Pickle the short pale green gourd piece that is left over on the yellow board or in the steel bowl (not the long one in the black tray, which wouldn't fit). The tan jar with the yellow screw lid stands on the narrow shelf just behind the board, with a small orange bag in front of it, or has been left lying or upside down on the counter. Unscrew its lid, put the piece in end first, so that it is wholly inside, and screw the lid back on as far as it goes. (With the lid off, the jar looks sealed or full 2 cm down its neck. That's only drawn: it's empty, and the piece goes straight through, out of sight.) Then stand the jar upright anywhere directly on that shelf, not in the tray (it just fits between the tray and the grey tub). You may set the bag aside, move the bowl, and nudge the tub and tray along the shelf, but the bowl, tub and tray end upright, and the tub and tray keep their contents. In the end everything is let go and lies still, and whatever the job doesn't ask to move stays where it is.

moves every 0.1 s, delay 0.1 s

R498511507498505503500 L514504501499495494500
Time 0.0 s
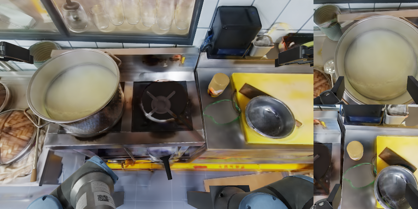C563 R592591329502588547600498499088 L407588330499587548600503498087

R495523514496510505500 L527507502498490488500
R491544528491520510500 L552514505495482477500
R488555535489526512500 L565517506494477471500
R487564541487531513500 L576521507491474466500
R487564540488531511500 L575520506489473467500
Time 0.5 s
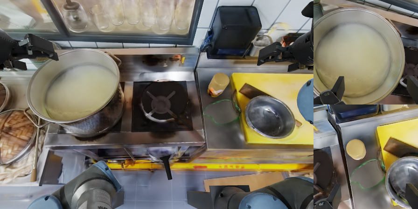C563 R589606339502593537596508474088 L426592332513589544594475522087

R487564540487531510500 L575520507486474468500
R487564539487531509500 L575520507484474469500
R487563540488531507500 L575520507482474470500
R487563540488532506500 L575520506480474471500
R487563541488532505500 L576519506478475472500
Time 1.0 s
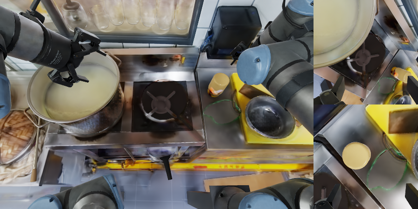C563 R583635356501599517571511430088 L459601334540585535556448564087

R487563541487533504500 L575520506477476472500
R489552533490526502500 L575520507474477473500
R491541526492521501500 L575520506473478474500
R496520513496510501500 L576519506470479476500
R498508507498505501500 L575519505469480477500
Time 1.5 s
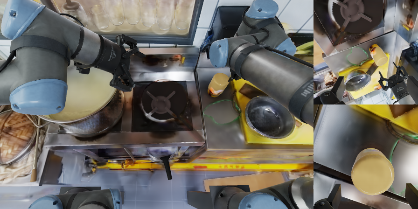C563 R578659371500600501536501407088 L493610337563574522507466594087

L562516505473484481500
L548513504479488486500
L524507502490494493500
L511504500495498497500
L500500500
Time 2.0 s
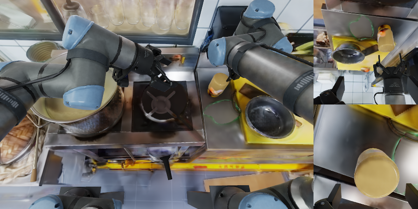C563 R578660372500600500534500406088 L515615338575564513483500599087

hold
hold
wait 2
R502508497
R504517494
R504529493
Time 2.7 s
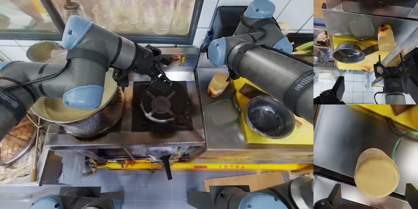C563 R578660372500600500534500406088 L515615338576564512483500599087

R503535495
R501530497
R501520498
R500509499
R500506500
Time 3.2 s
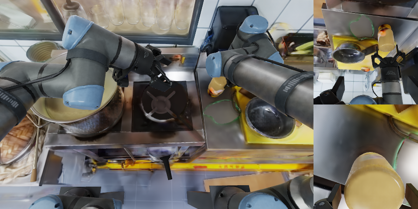C563 R579671370500600500534500406088 L515615338576564512483500599087

R500504500500500499460
R500504499500500499460
R500502499500500499460
R500502499500500500460
R500502499499500500460
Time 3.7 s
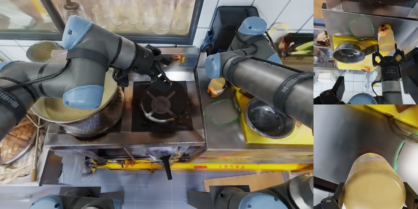C563 R579672370500600500533500406078 L515615338576564512483500599087

R500502499499499500460
R500502499
R500502499
R500502499
hold
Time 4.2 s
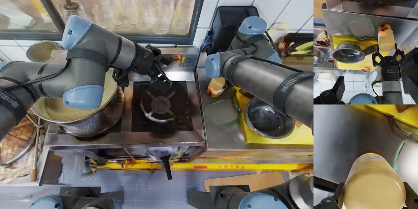C563 R579672370500600500534500406078 L515615338576564512483500599087

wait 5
R500491499
R500480499
R490466489498501509490 L509507502
R480459480498501517490 L518515503
R469459466496502528490 L533529505
R464461461495501531490 L541537506
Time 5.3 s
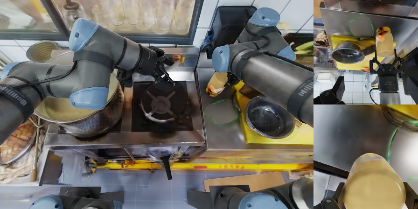C563 R575661365487599497533502406078 L519618340576564513483500599087

R462465457493502534490 L548543507
R461464458493501534490 L549543508
R469471465494501528490 L540536506
R475476473496500522490 L531526505
R488488486498500511490 L516513502
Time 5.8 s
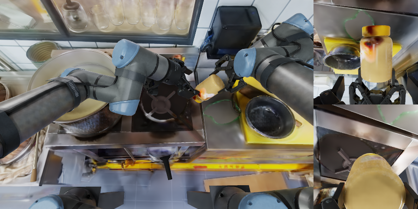C563 R559646348442581490528508404078 L539635343576564512483500599087

R495494494499500505490 L508506501
hold
hold
hold
hold
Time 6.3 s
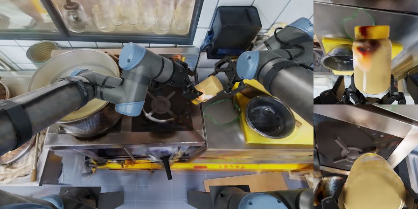C563 R557644345437577489527509404078 L542638343576564512483500599087

L504506500
L509513501500499501500
L519523502
L525529503499499502500
L528529504
L527526504
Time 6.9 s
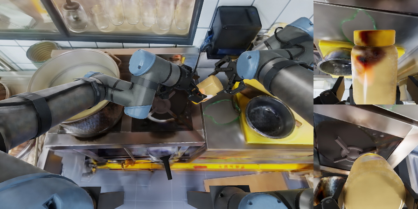C563 R557644345437577489528509404078 L548646344575565513482501598087

L520518503
L513512502
L506505501
L503503501
L501501500500500500460
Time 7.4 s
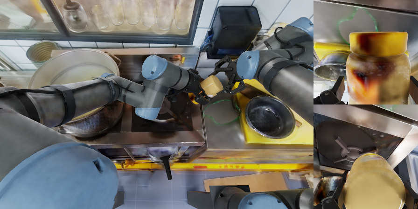C563 R557644345437577489528509404078 L555652345574566513482501598087

L500501500500500500460
L500500500500500500460
L501500499500500499460
L501500499500500499460
L501500499500500499460
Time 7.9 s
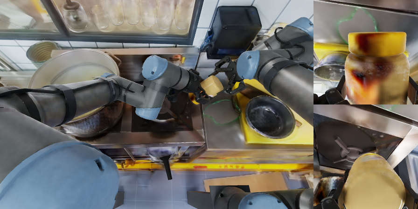C563 R557644345437577489528509404078 L556652345574565513482501598079

hold
hold
R499499501500500500514
R499499501500500500510
R499499501500500500510
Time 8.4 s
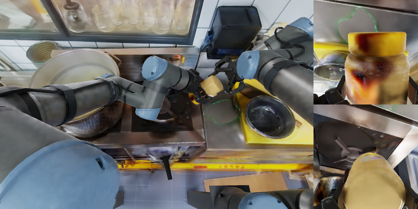C563 R557644345437577489528509404080 L556652345575565513482501598079

R500500500500500500506
R506493500
R512486502
R524471504
R531462505
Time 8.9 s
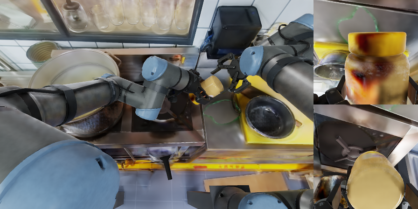C563 R559641346437576488528509404088 L556652345575565513482501598079

R531462504 L500500500508508502490
R525469503 L500500500517515504490
R513483501 L500500501532528506490
R506492500 L500499502541535507490
L500498501547541508490
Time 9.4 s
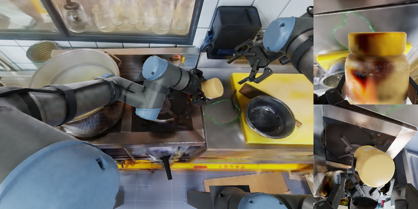C563 R570628348437577489528509404088 L556653345574566513505476597079

L500499501547541508490
L500498502547540507490
L500498502547540507490
L499498502547540508490
L499500501547541509490
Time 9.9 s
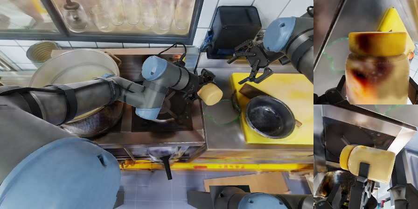C563 R570628348437577489528509404088 L556652345575564513557426536079

L499500501547541508490
L500498501547540508490
L500499501547540507490
L500500501548540508490
L500499501548541508490
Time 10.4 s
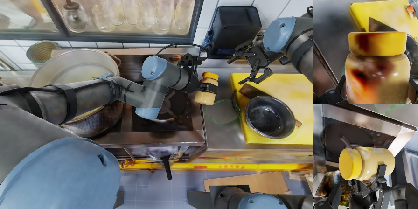C563 R570628347437577489528509404088 L556653345576564512558443443079

L500499501547540508490
L500499501538533507490
L500498501530525505490
L500498501516513503490
L500498501508505501490
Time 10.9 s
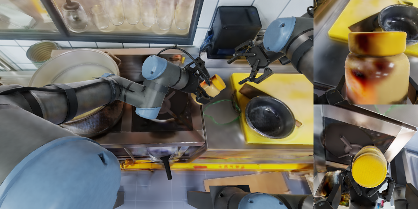C563 R570628347437577489528509404088 L556653345576564512519496402079

hold
L500498501
hold
hold
R494509499
R489517497500501501500
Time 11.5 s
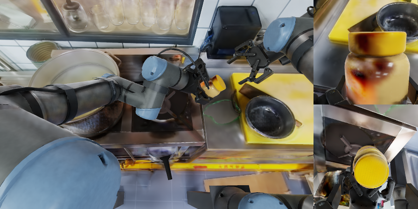C563 R570628347437577489528509404088 L556653345576564513517500401079

R479529496
R475533495
R478527496
R486517498
R494506500
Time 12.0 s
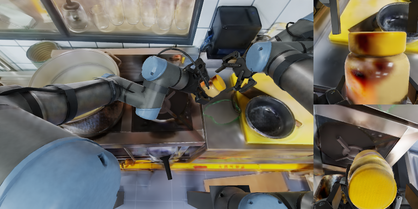C563 R561639346436576489527509404088 L556652345576564513517500401079

R496504500
R498502500500500501460
R498502500500500501460
R499501500500500501460
R500501500500500500460
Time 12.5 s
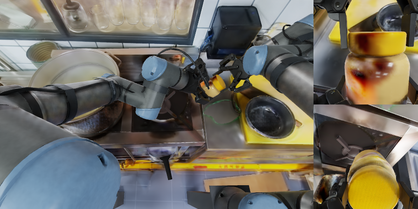C563 R560641345435576489527509404068 L556652345576564513517500401079

R500501500499500500460
R500501500499500500460
R500501500505493501460
R500500500512486502490
R500500500524472504490
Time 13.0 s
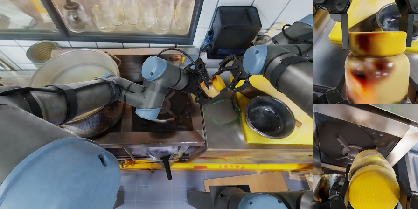C563 R560641345435576489531513406066 L556652345575564513517500401079

R500500500532463506490
R500500500538455507490
R500500501538455507490
R500500501537456507490
R500500501537457507490
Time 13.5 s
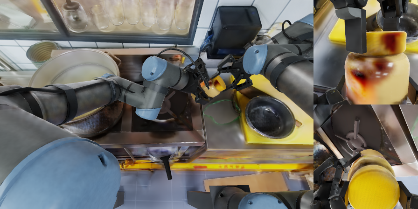C563 R560641345435576489571555456066 L556652345576564513517500401079

R500500500530465506490
R500499500523473504490
R502498501511487502490
R503496501505494501490
R506493502
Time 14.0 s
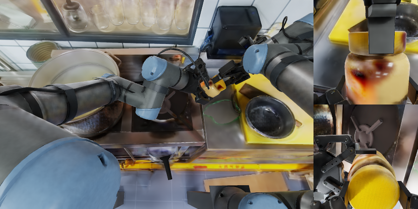C563 R560640345435575489574566512066 L556652345576564513517500401079

R508491502
R509489502
R509489502
R506493502
R503497501
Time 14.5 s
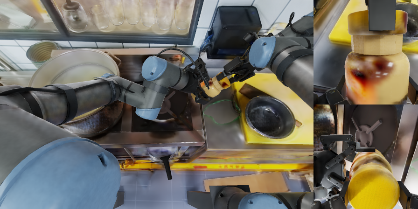C563 R564636346435575489574566513066 L556652345576564513517500401079

R500499501
hold
R507492496
R515484491
R522484479499505494490
R524489470497510488490
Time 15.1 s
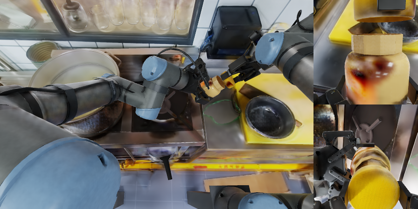C563 R567633344435576489575565512066 L556652345576564513517500401079

R521502467496519479490
R517510472496524475490
R514517476497529472490
R514517476498530472490
R514517476501531473490
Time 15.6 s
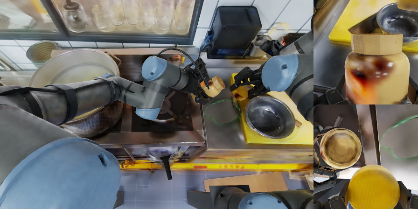C563 R576636331463593500591536481066 L556652345576564513517500401079

R514517475503531474490
R515516476507532476490
R515516476509532476490
R509525478507526482490
R504533479503521487490
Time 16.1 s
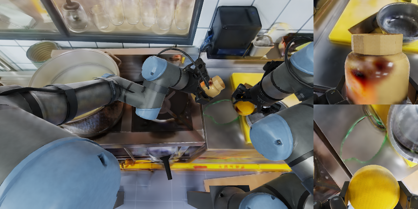C563 R582643320506599515579505439066 L556652345576564513517500401079

R495551482496511499490
R488562484492505506490
R484571486489500511490
R484570486489500511490
R490567490492500508490
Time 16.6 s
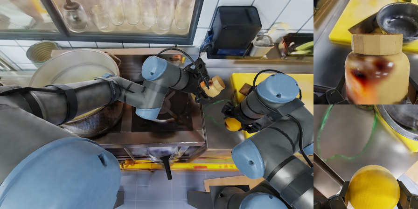C563 R578668312506600506570500429066 L556652345576564513517500401079

R494565493495500505490
R498554497
R499544499
R500526500
R500516500
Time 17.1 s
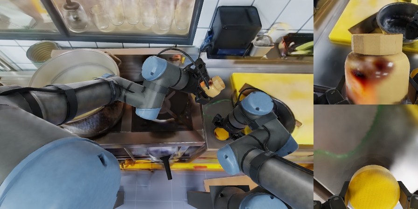C563 R576693310500600500570500429066 L556652345576564513517500401079

R500506500500500500520
R500503500500500500520
R500501500500500500520
R500500500500500500513
hold
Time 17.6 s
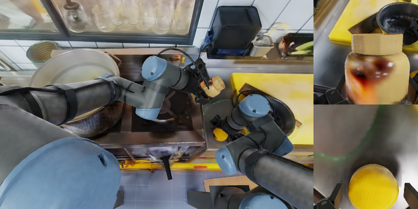C563 R576696310500600500570500429085 L556652345576564513517500401079

hold
hold
R501489500
R501478500
R510456503501500500467
R519444504500500500467
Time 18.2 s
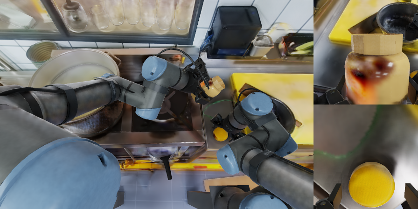C563 R577691310500600500570500429085 L556652345576564513517500401079

R529433506501500500468
R532433506500500500484
R541445507499498501494
R549457508498496501500
R562479510496492502500
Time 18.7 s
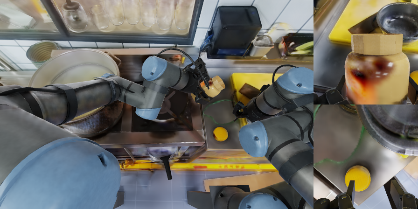C563 R591664312500600500571500430050 L556652345576564513517500401079

R569490511495489502500
R575501512494488503500
R574500512494488504500
R575501512494488504500
R574500512494488504500
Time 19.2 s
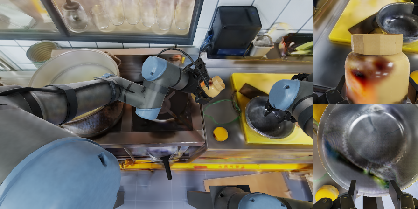C563 R622660317496600491582498443048 L556652345576564513517500401079

R575500512495488504500
R575500512495488504500
R574505512495490504500
R572511511496492503500
R570521511498496502500
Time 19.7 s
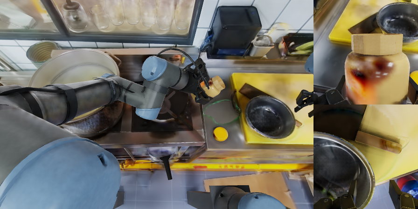C563 R656661322492598483591500458048 L556652345576564513517500401079

R569528511
R568532512
R568533512
R556527509
R544522507
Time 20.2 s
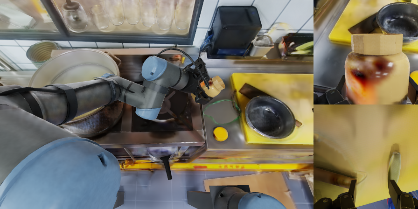C563 R687673327492598481592500460048 L556652345576564513517500401079

R522511503
R510505502
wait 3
R503507492499501500500
R507514485
R506519485
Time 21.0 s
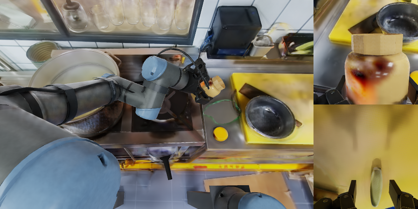C563 R695678327492598481592500460048 L556652345576564513517500401079

R502519491
R498518496
R498519496
R499515497
R499512497
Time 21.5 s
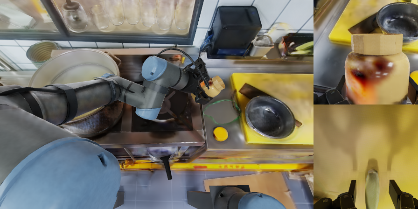C563 R696686323492598481592500460048 L556652345576564513517500401079

R500507498
R500505498
R500503499500501500460
R500502499500501500460
R500502499500501500460
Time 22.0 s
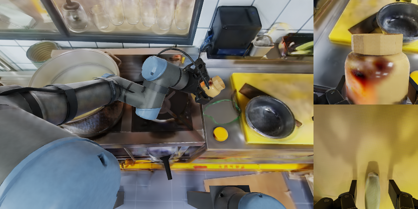C563 R696688323492598481591500459039 L556652345576564513517500401079

R500501500500500500469
R500501500500500500481
R500501500500500500481
R501490502500500500481
R502479504
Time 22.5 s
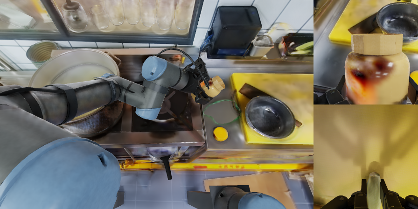C563 R696688323492598481591500459019 L556652345576564513517500401079

R497459509502500500490
R492449512504501500490
R469449515511503499490
R451457515516505498490
R434463515521506497490
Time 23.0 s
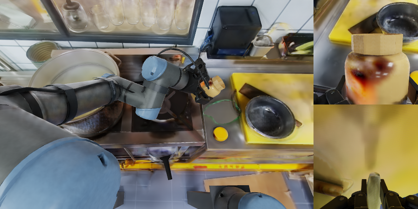C563 R690671327491599488590503457019 L556652345576564513517500401079

R434463516522507498490
R432464516522507499490
R433463516522507499490
R432463515522506499490
R432464515522506499490
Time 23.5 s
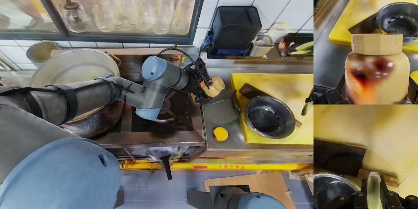C563 R660656334495597522586516451019 L556652345576564513517500401079

R432464515522506500490
R432464515522506500490
R432463515522506501490
R432463515522506501490
R433463515522506501490
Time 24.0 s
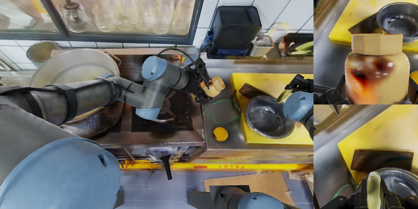C563 R630640341499584554581532451019 L556652345576564513517500401079

R432464514523505501490
R432464514523505502490
R432464514522505502490
R435465514521504503490
R436466513521504502490
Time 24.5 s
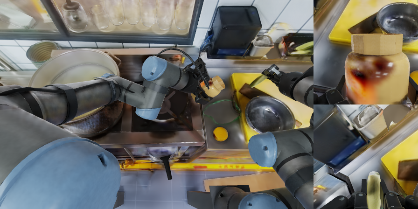C563 R599624348503561579577550459019 L556652345576564513517500401079

R446485508516503502490
R453502503510502501490
R470516499504500501490
R478517498
R491511498
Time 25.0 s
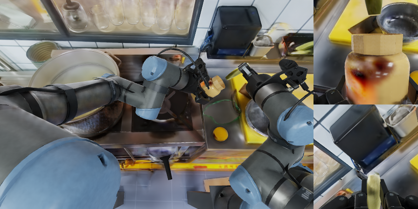C563 R578621351505545589574558467019 L556652345576564513517500401079

R496505499
hold
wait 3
R496504499
R491508499
R484517497
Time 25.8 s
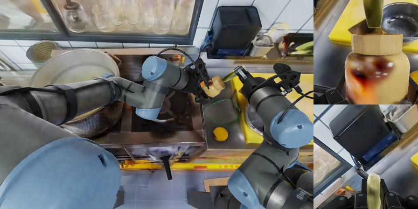C563 R576624350505545589574558467019 L556652345576564513517500401079

R481522497
R481523496
R483520497
R488514498
R492510498
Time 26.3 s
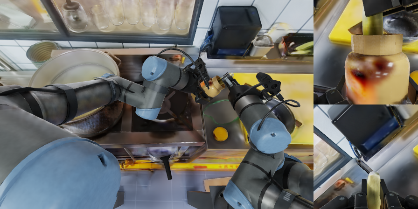C563 R568633349505545589574558467019 L556652345576564513517500401079

R497504499500501500523
R498502499500500500523
R500500500500500500523
R500500500500500500514
hold
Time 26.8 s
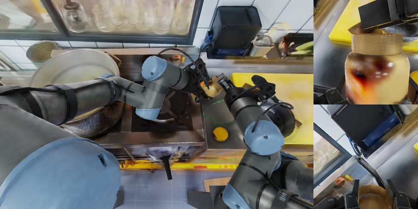C563 R567634349505545589574558467041 L556652345576564513517500401079

hold
hold
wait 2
R503494496
R506488492
R510481486498500500500
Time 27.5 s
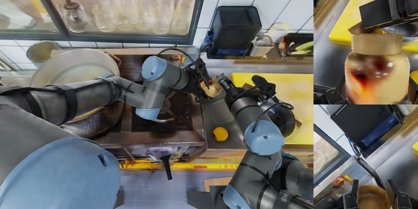C563 R568634348505545589574558466042 L556652345576564513517500401079

R513479482496500500500
R514490478489502499540
R512503477483503498540
R512516475476504497540
R515519472472504497532
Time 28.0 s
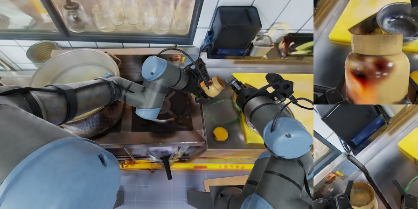C563 R573630339508558581575550456062 L556652345576564513517500401079

R517522469469504497520
R516522468468504497508
R516523467468504497500
R516522467468504497500
R513526469470503499500
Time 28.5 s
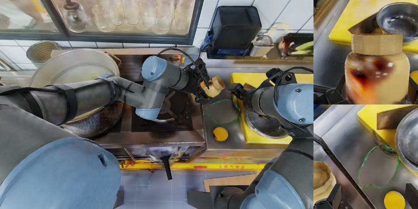C563 R580640325515588544573520434088 L556652345576564513517500401079

R509531471472503500500
R499547476479501505500
R491558480484501508500
R485568484488500511500
R484568485487500511500
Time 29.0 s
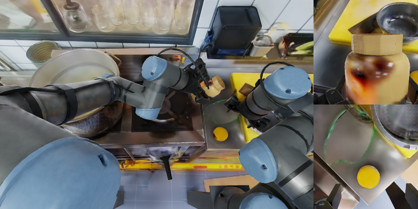C563 R580659314510599510570500429087 L556652345576564513517500401079

R489565489491500508500
R493562492494500505500
R498548496
R499537498
R500518500
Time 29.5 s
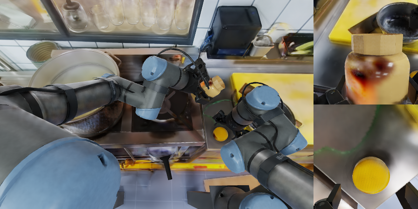C563 R576685310500600500570500429087 L556652345576564513517500401079

R500509500
R500501500
R500500499
R501500499
hold
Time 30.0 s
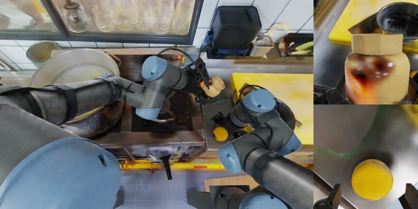C563 R576688310500600500570500429087 L556652345576564513517500401079

hold
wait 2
R500506500
R500512500
R500519500
R500519500
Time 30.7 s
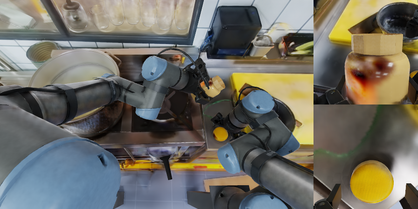C563 R576691310500600500570500429087 L556652345576564513517500401079

R500516500
R500511500
R500506500
R500503500
R500501500500499500460
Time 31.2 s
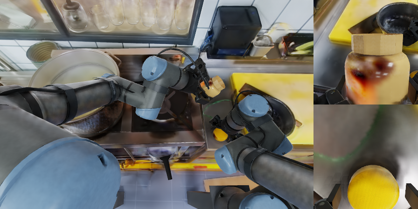C563 R576697310500600500570500429087 L556652345576564513517500401079

R500501500500499500460
R500501500500499500460
R500500500500500500460
R500500500500500500460
R500500500500500500460
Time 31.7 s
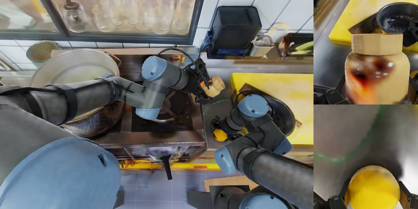C563 R576697310500600500571499430066 L556652345576564513517500401079

R500500500500500500460
hold
R500489500
R500478500
R500457501
R501445501501500500490
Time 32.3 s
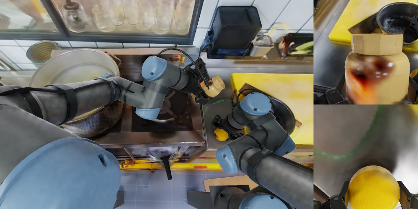C563 R577692310500600499571499430066 L556652345576564513517500401079

R505434506505500497490
R509432509508500493490
R513431513510500490490
R514430513511500490490
R512435515509497493490
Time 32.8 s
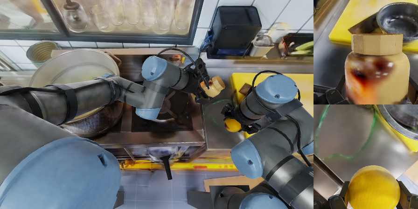C563 R580663313509599508571499430066 L556652345576564513517500401079

R509439516507494496490
R500456520500484507490
R493470522495477516490
R487482525492470523490
R486482525493470524490
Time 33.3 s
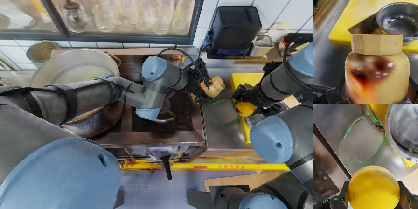C563 R581642321499599513584508446066 L556652345576564513517500401079

R486482526496469525490
R486482525498470526490
R486482525501470527490
R487482525502471528490
R486484527504474527490
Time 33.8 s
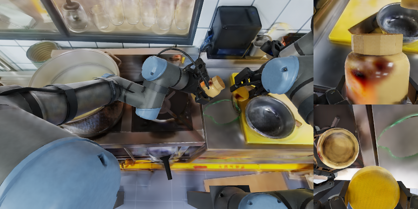C563 R575634332457590498590542488066 L556652345576564513517500401079

R485487528505477525490
R480501529504486516490
R477512531502493508490
R480518520
R486514510
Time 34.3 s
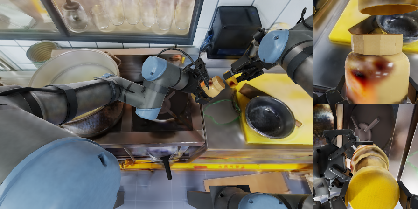C563 R567633345436576489575565512066 L556652345576564513517500401079

R493507500
R497503500
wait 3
R498502500
R497503500
R496504500
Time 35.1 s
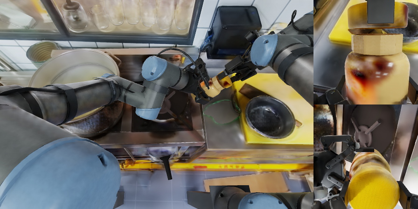C563 R564636346436576489575565512066 L556652345576564513517500401079

R497504499
R497503499
R498503499
R498502500
hold
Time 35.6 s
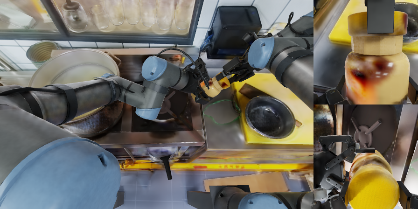C563 R563637346436576489575565513066 L556652345576564513517500401079

hold
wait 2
R498503499
R496506499
R494508499
R494508499
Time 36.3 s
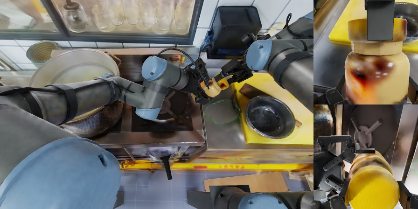C563 R562639346436576489575565513066 L556652345576564513517500401079

R495506499
R497504499
R499502500495506499490
R499501500491511499490
R500501500479525497490
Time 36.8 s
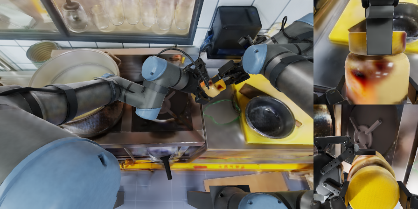C563 R560641346436576489576565508066 L556652345576564513517500401079

R500500500471534495490
R500500500463543493490
R499500500462545493490
R499500500462544493490
R499500500464543494490
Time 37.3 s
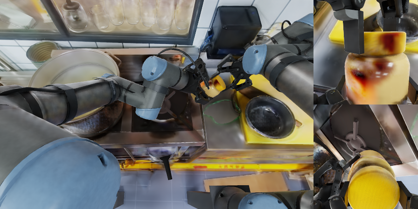C563 R560641346436576489564545438066 L556652345575564513517500401079

R500499500470535495490
R500500500476529496490
R500499500482521497490
R500500500485518497490
R500500500492510498490
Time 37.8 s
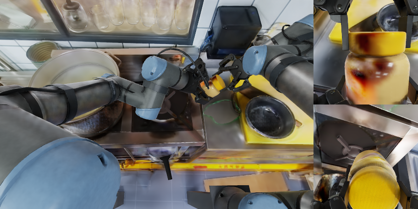C563 R560641346435576489526508404066 L556652345576564513517500401079

R499499500497504500490
hold
hold
hold
hold
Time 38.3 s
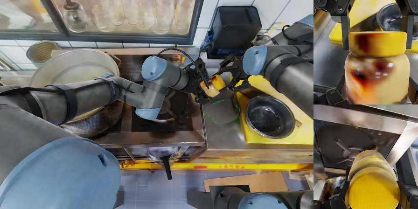C563 R560641346435576489520503402066 L556652345576564513517500401079

L500500499499501500514
L500500499499501500509
L500500499500500500509
L500500500500500500507
R513498503 L490492498
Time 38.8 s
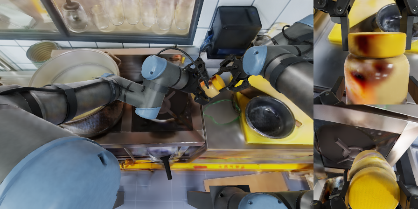C563 R560641346435575489520503402065 L556652345576564513517500401088

R526497505499500499490 L481484496
R547489514494508494490 L464469494
R558483521489516489490 L455462492
R565475529485526484490 L456463493
R563473530483530481490 L466471494
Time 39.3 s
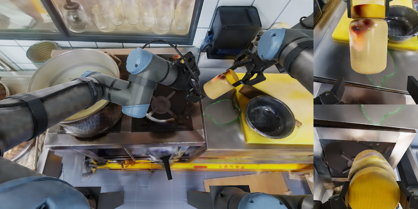C563 R576637351440580490508494401065 L543641343576564512516499401088

R562470531483533480490 L483487497
R562470531484534480490 L492495498
R563470531487536481490
R562470531488537481490
R562470531490538481490
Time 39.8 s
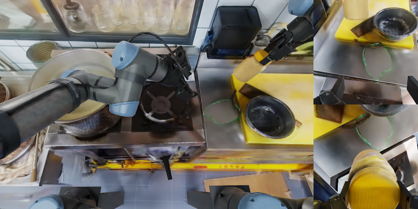C563 R604624364463593494453476415065 L537636342576564512516500401088

R562470532491537482490
R562470531494538482490
R563469531496538482490
R560471532498537483490
R557473533500536484490
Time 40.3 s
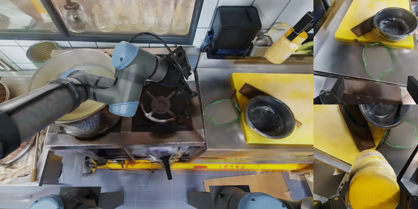C563 R632610378488599498409488460065 L537636342576564512516499401088

R539486539500524490490
R524497544500513494490
R510508551500503499490
R506509551
R503508542
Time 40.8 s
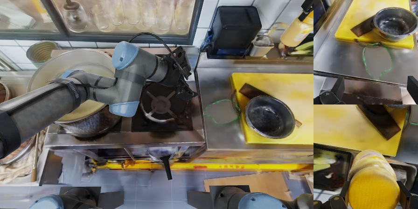C563 R646606397500600500401500486065 L537636342576564512516499401088

R502506533
R502504516
R501502508
hold
hold
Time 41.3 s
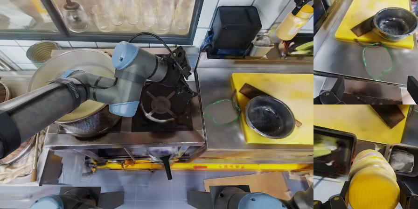C563 R647609408500600500401500486065 L537636342576564512516499401088

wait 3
R500502500
R500505501502500500490
R500514500
R500520500
R500531499
R500538499
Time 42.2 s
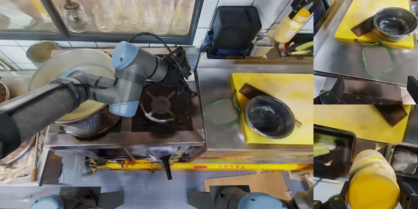C563 R647614408500600502401500487065 L537636342576564512516499401088

R500542499
R500543499
R500534500
R500526499
R500513500
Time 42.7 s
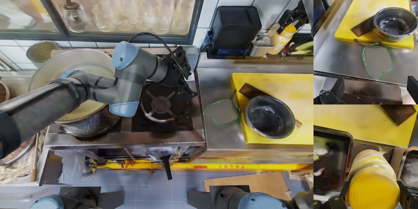C563 R647632408500600502401500487065 L537636342576564512516499401088

R500510499
R500504499500500500516
R500503499500500500516
R500501499500500500516
R500499500500500500510
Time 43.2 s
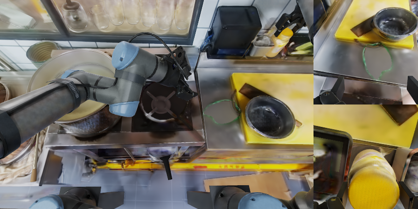C563 R647635408500600502401500487076 L537636342576564512516499401088

hold
hold
hold
hold
R500493499
R500486499
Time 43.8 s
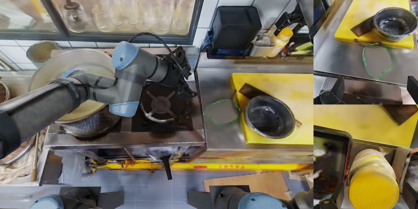C563 R647635408500600502401500487081 L537636342576564512516499401088

R500471497
R501462494
R501456480501500500507
R501457469501500500507
R500465467501500500506
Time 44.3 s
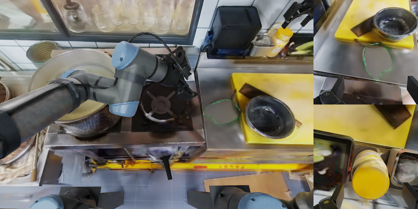C563 R647621404500600502401500487085 L537636342576564512516499401088

R500472474
R500486486
R500493494
hold
hold
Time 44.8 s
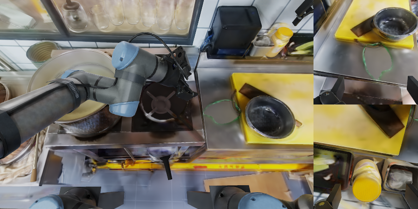C563 R647613396500600502401500487088 L537636342576564512516499401088

hold
hold
hold
hold
hold
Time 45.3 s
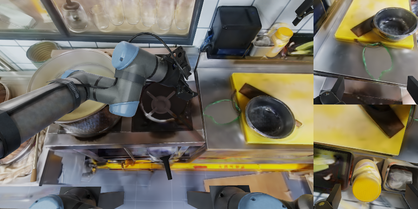C563 R647613396500600502401500487088 L537636342576564512516499401088

hold
hold
hold
hold
hold
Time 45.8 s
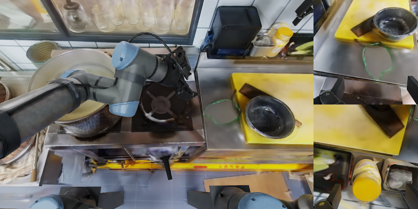C563 R647613396500600502401500487088 L537636342576564512516499401088

done
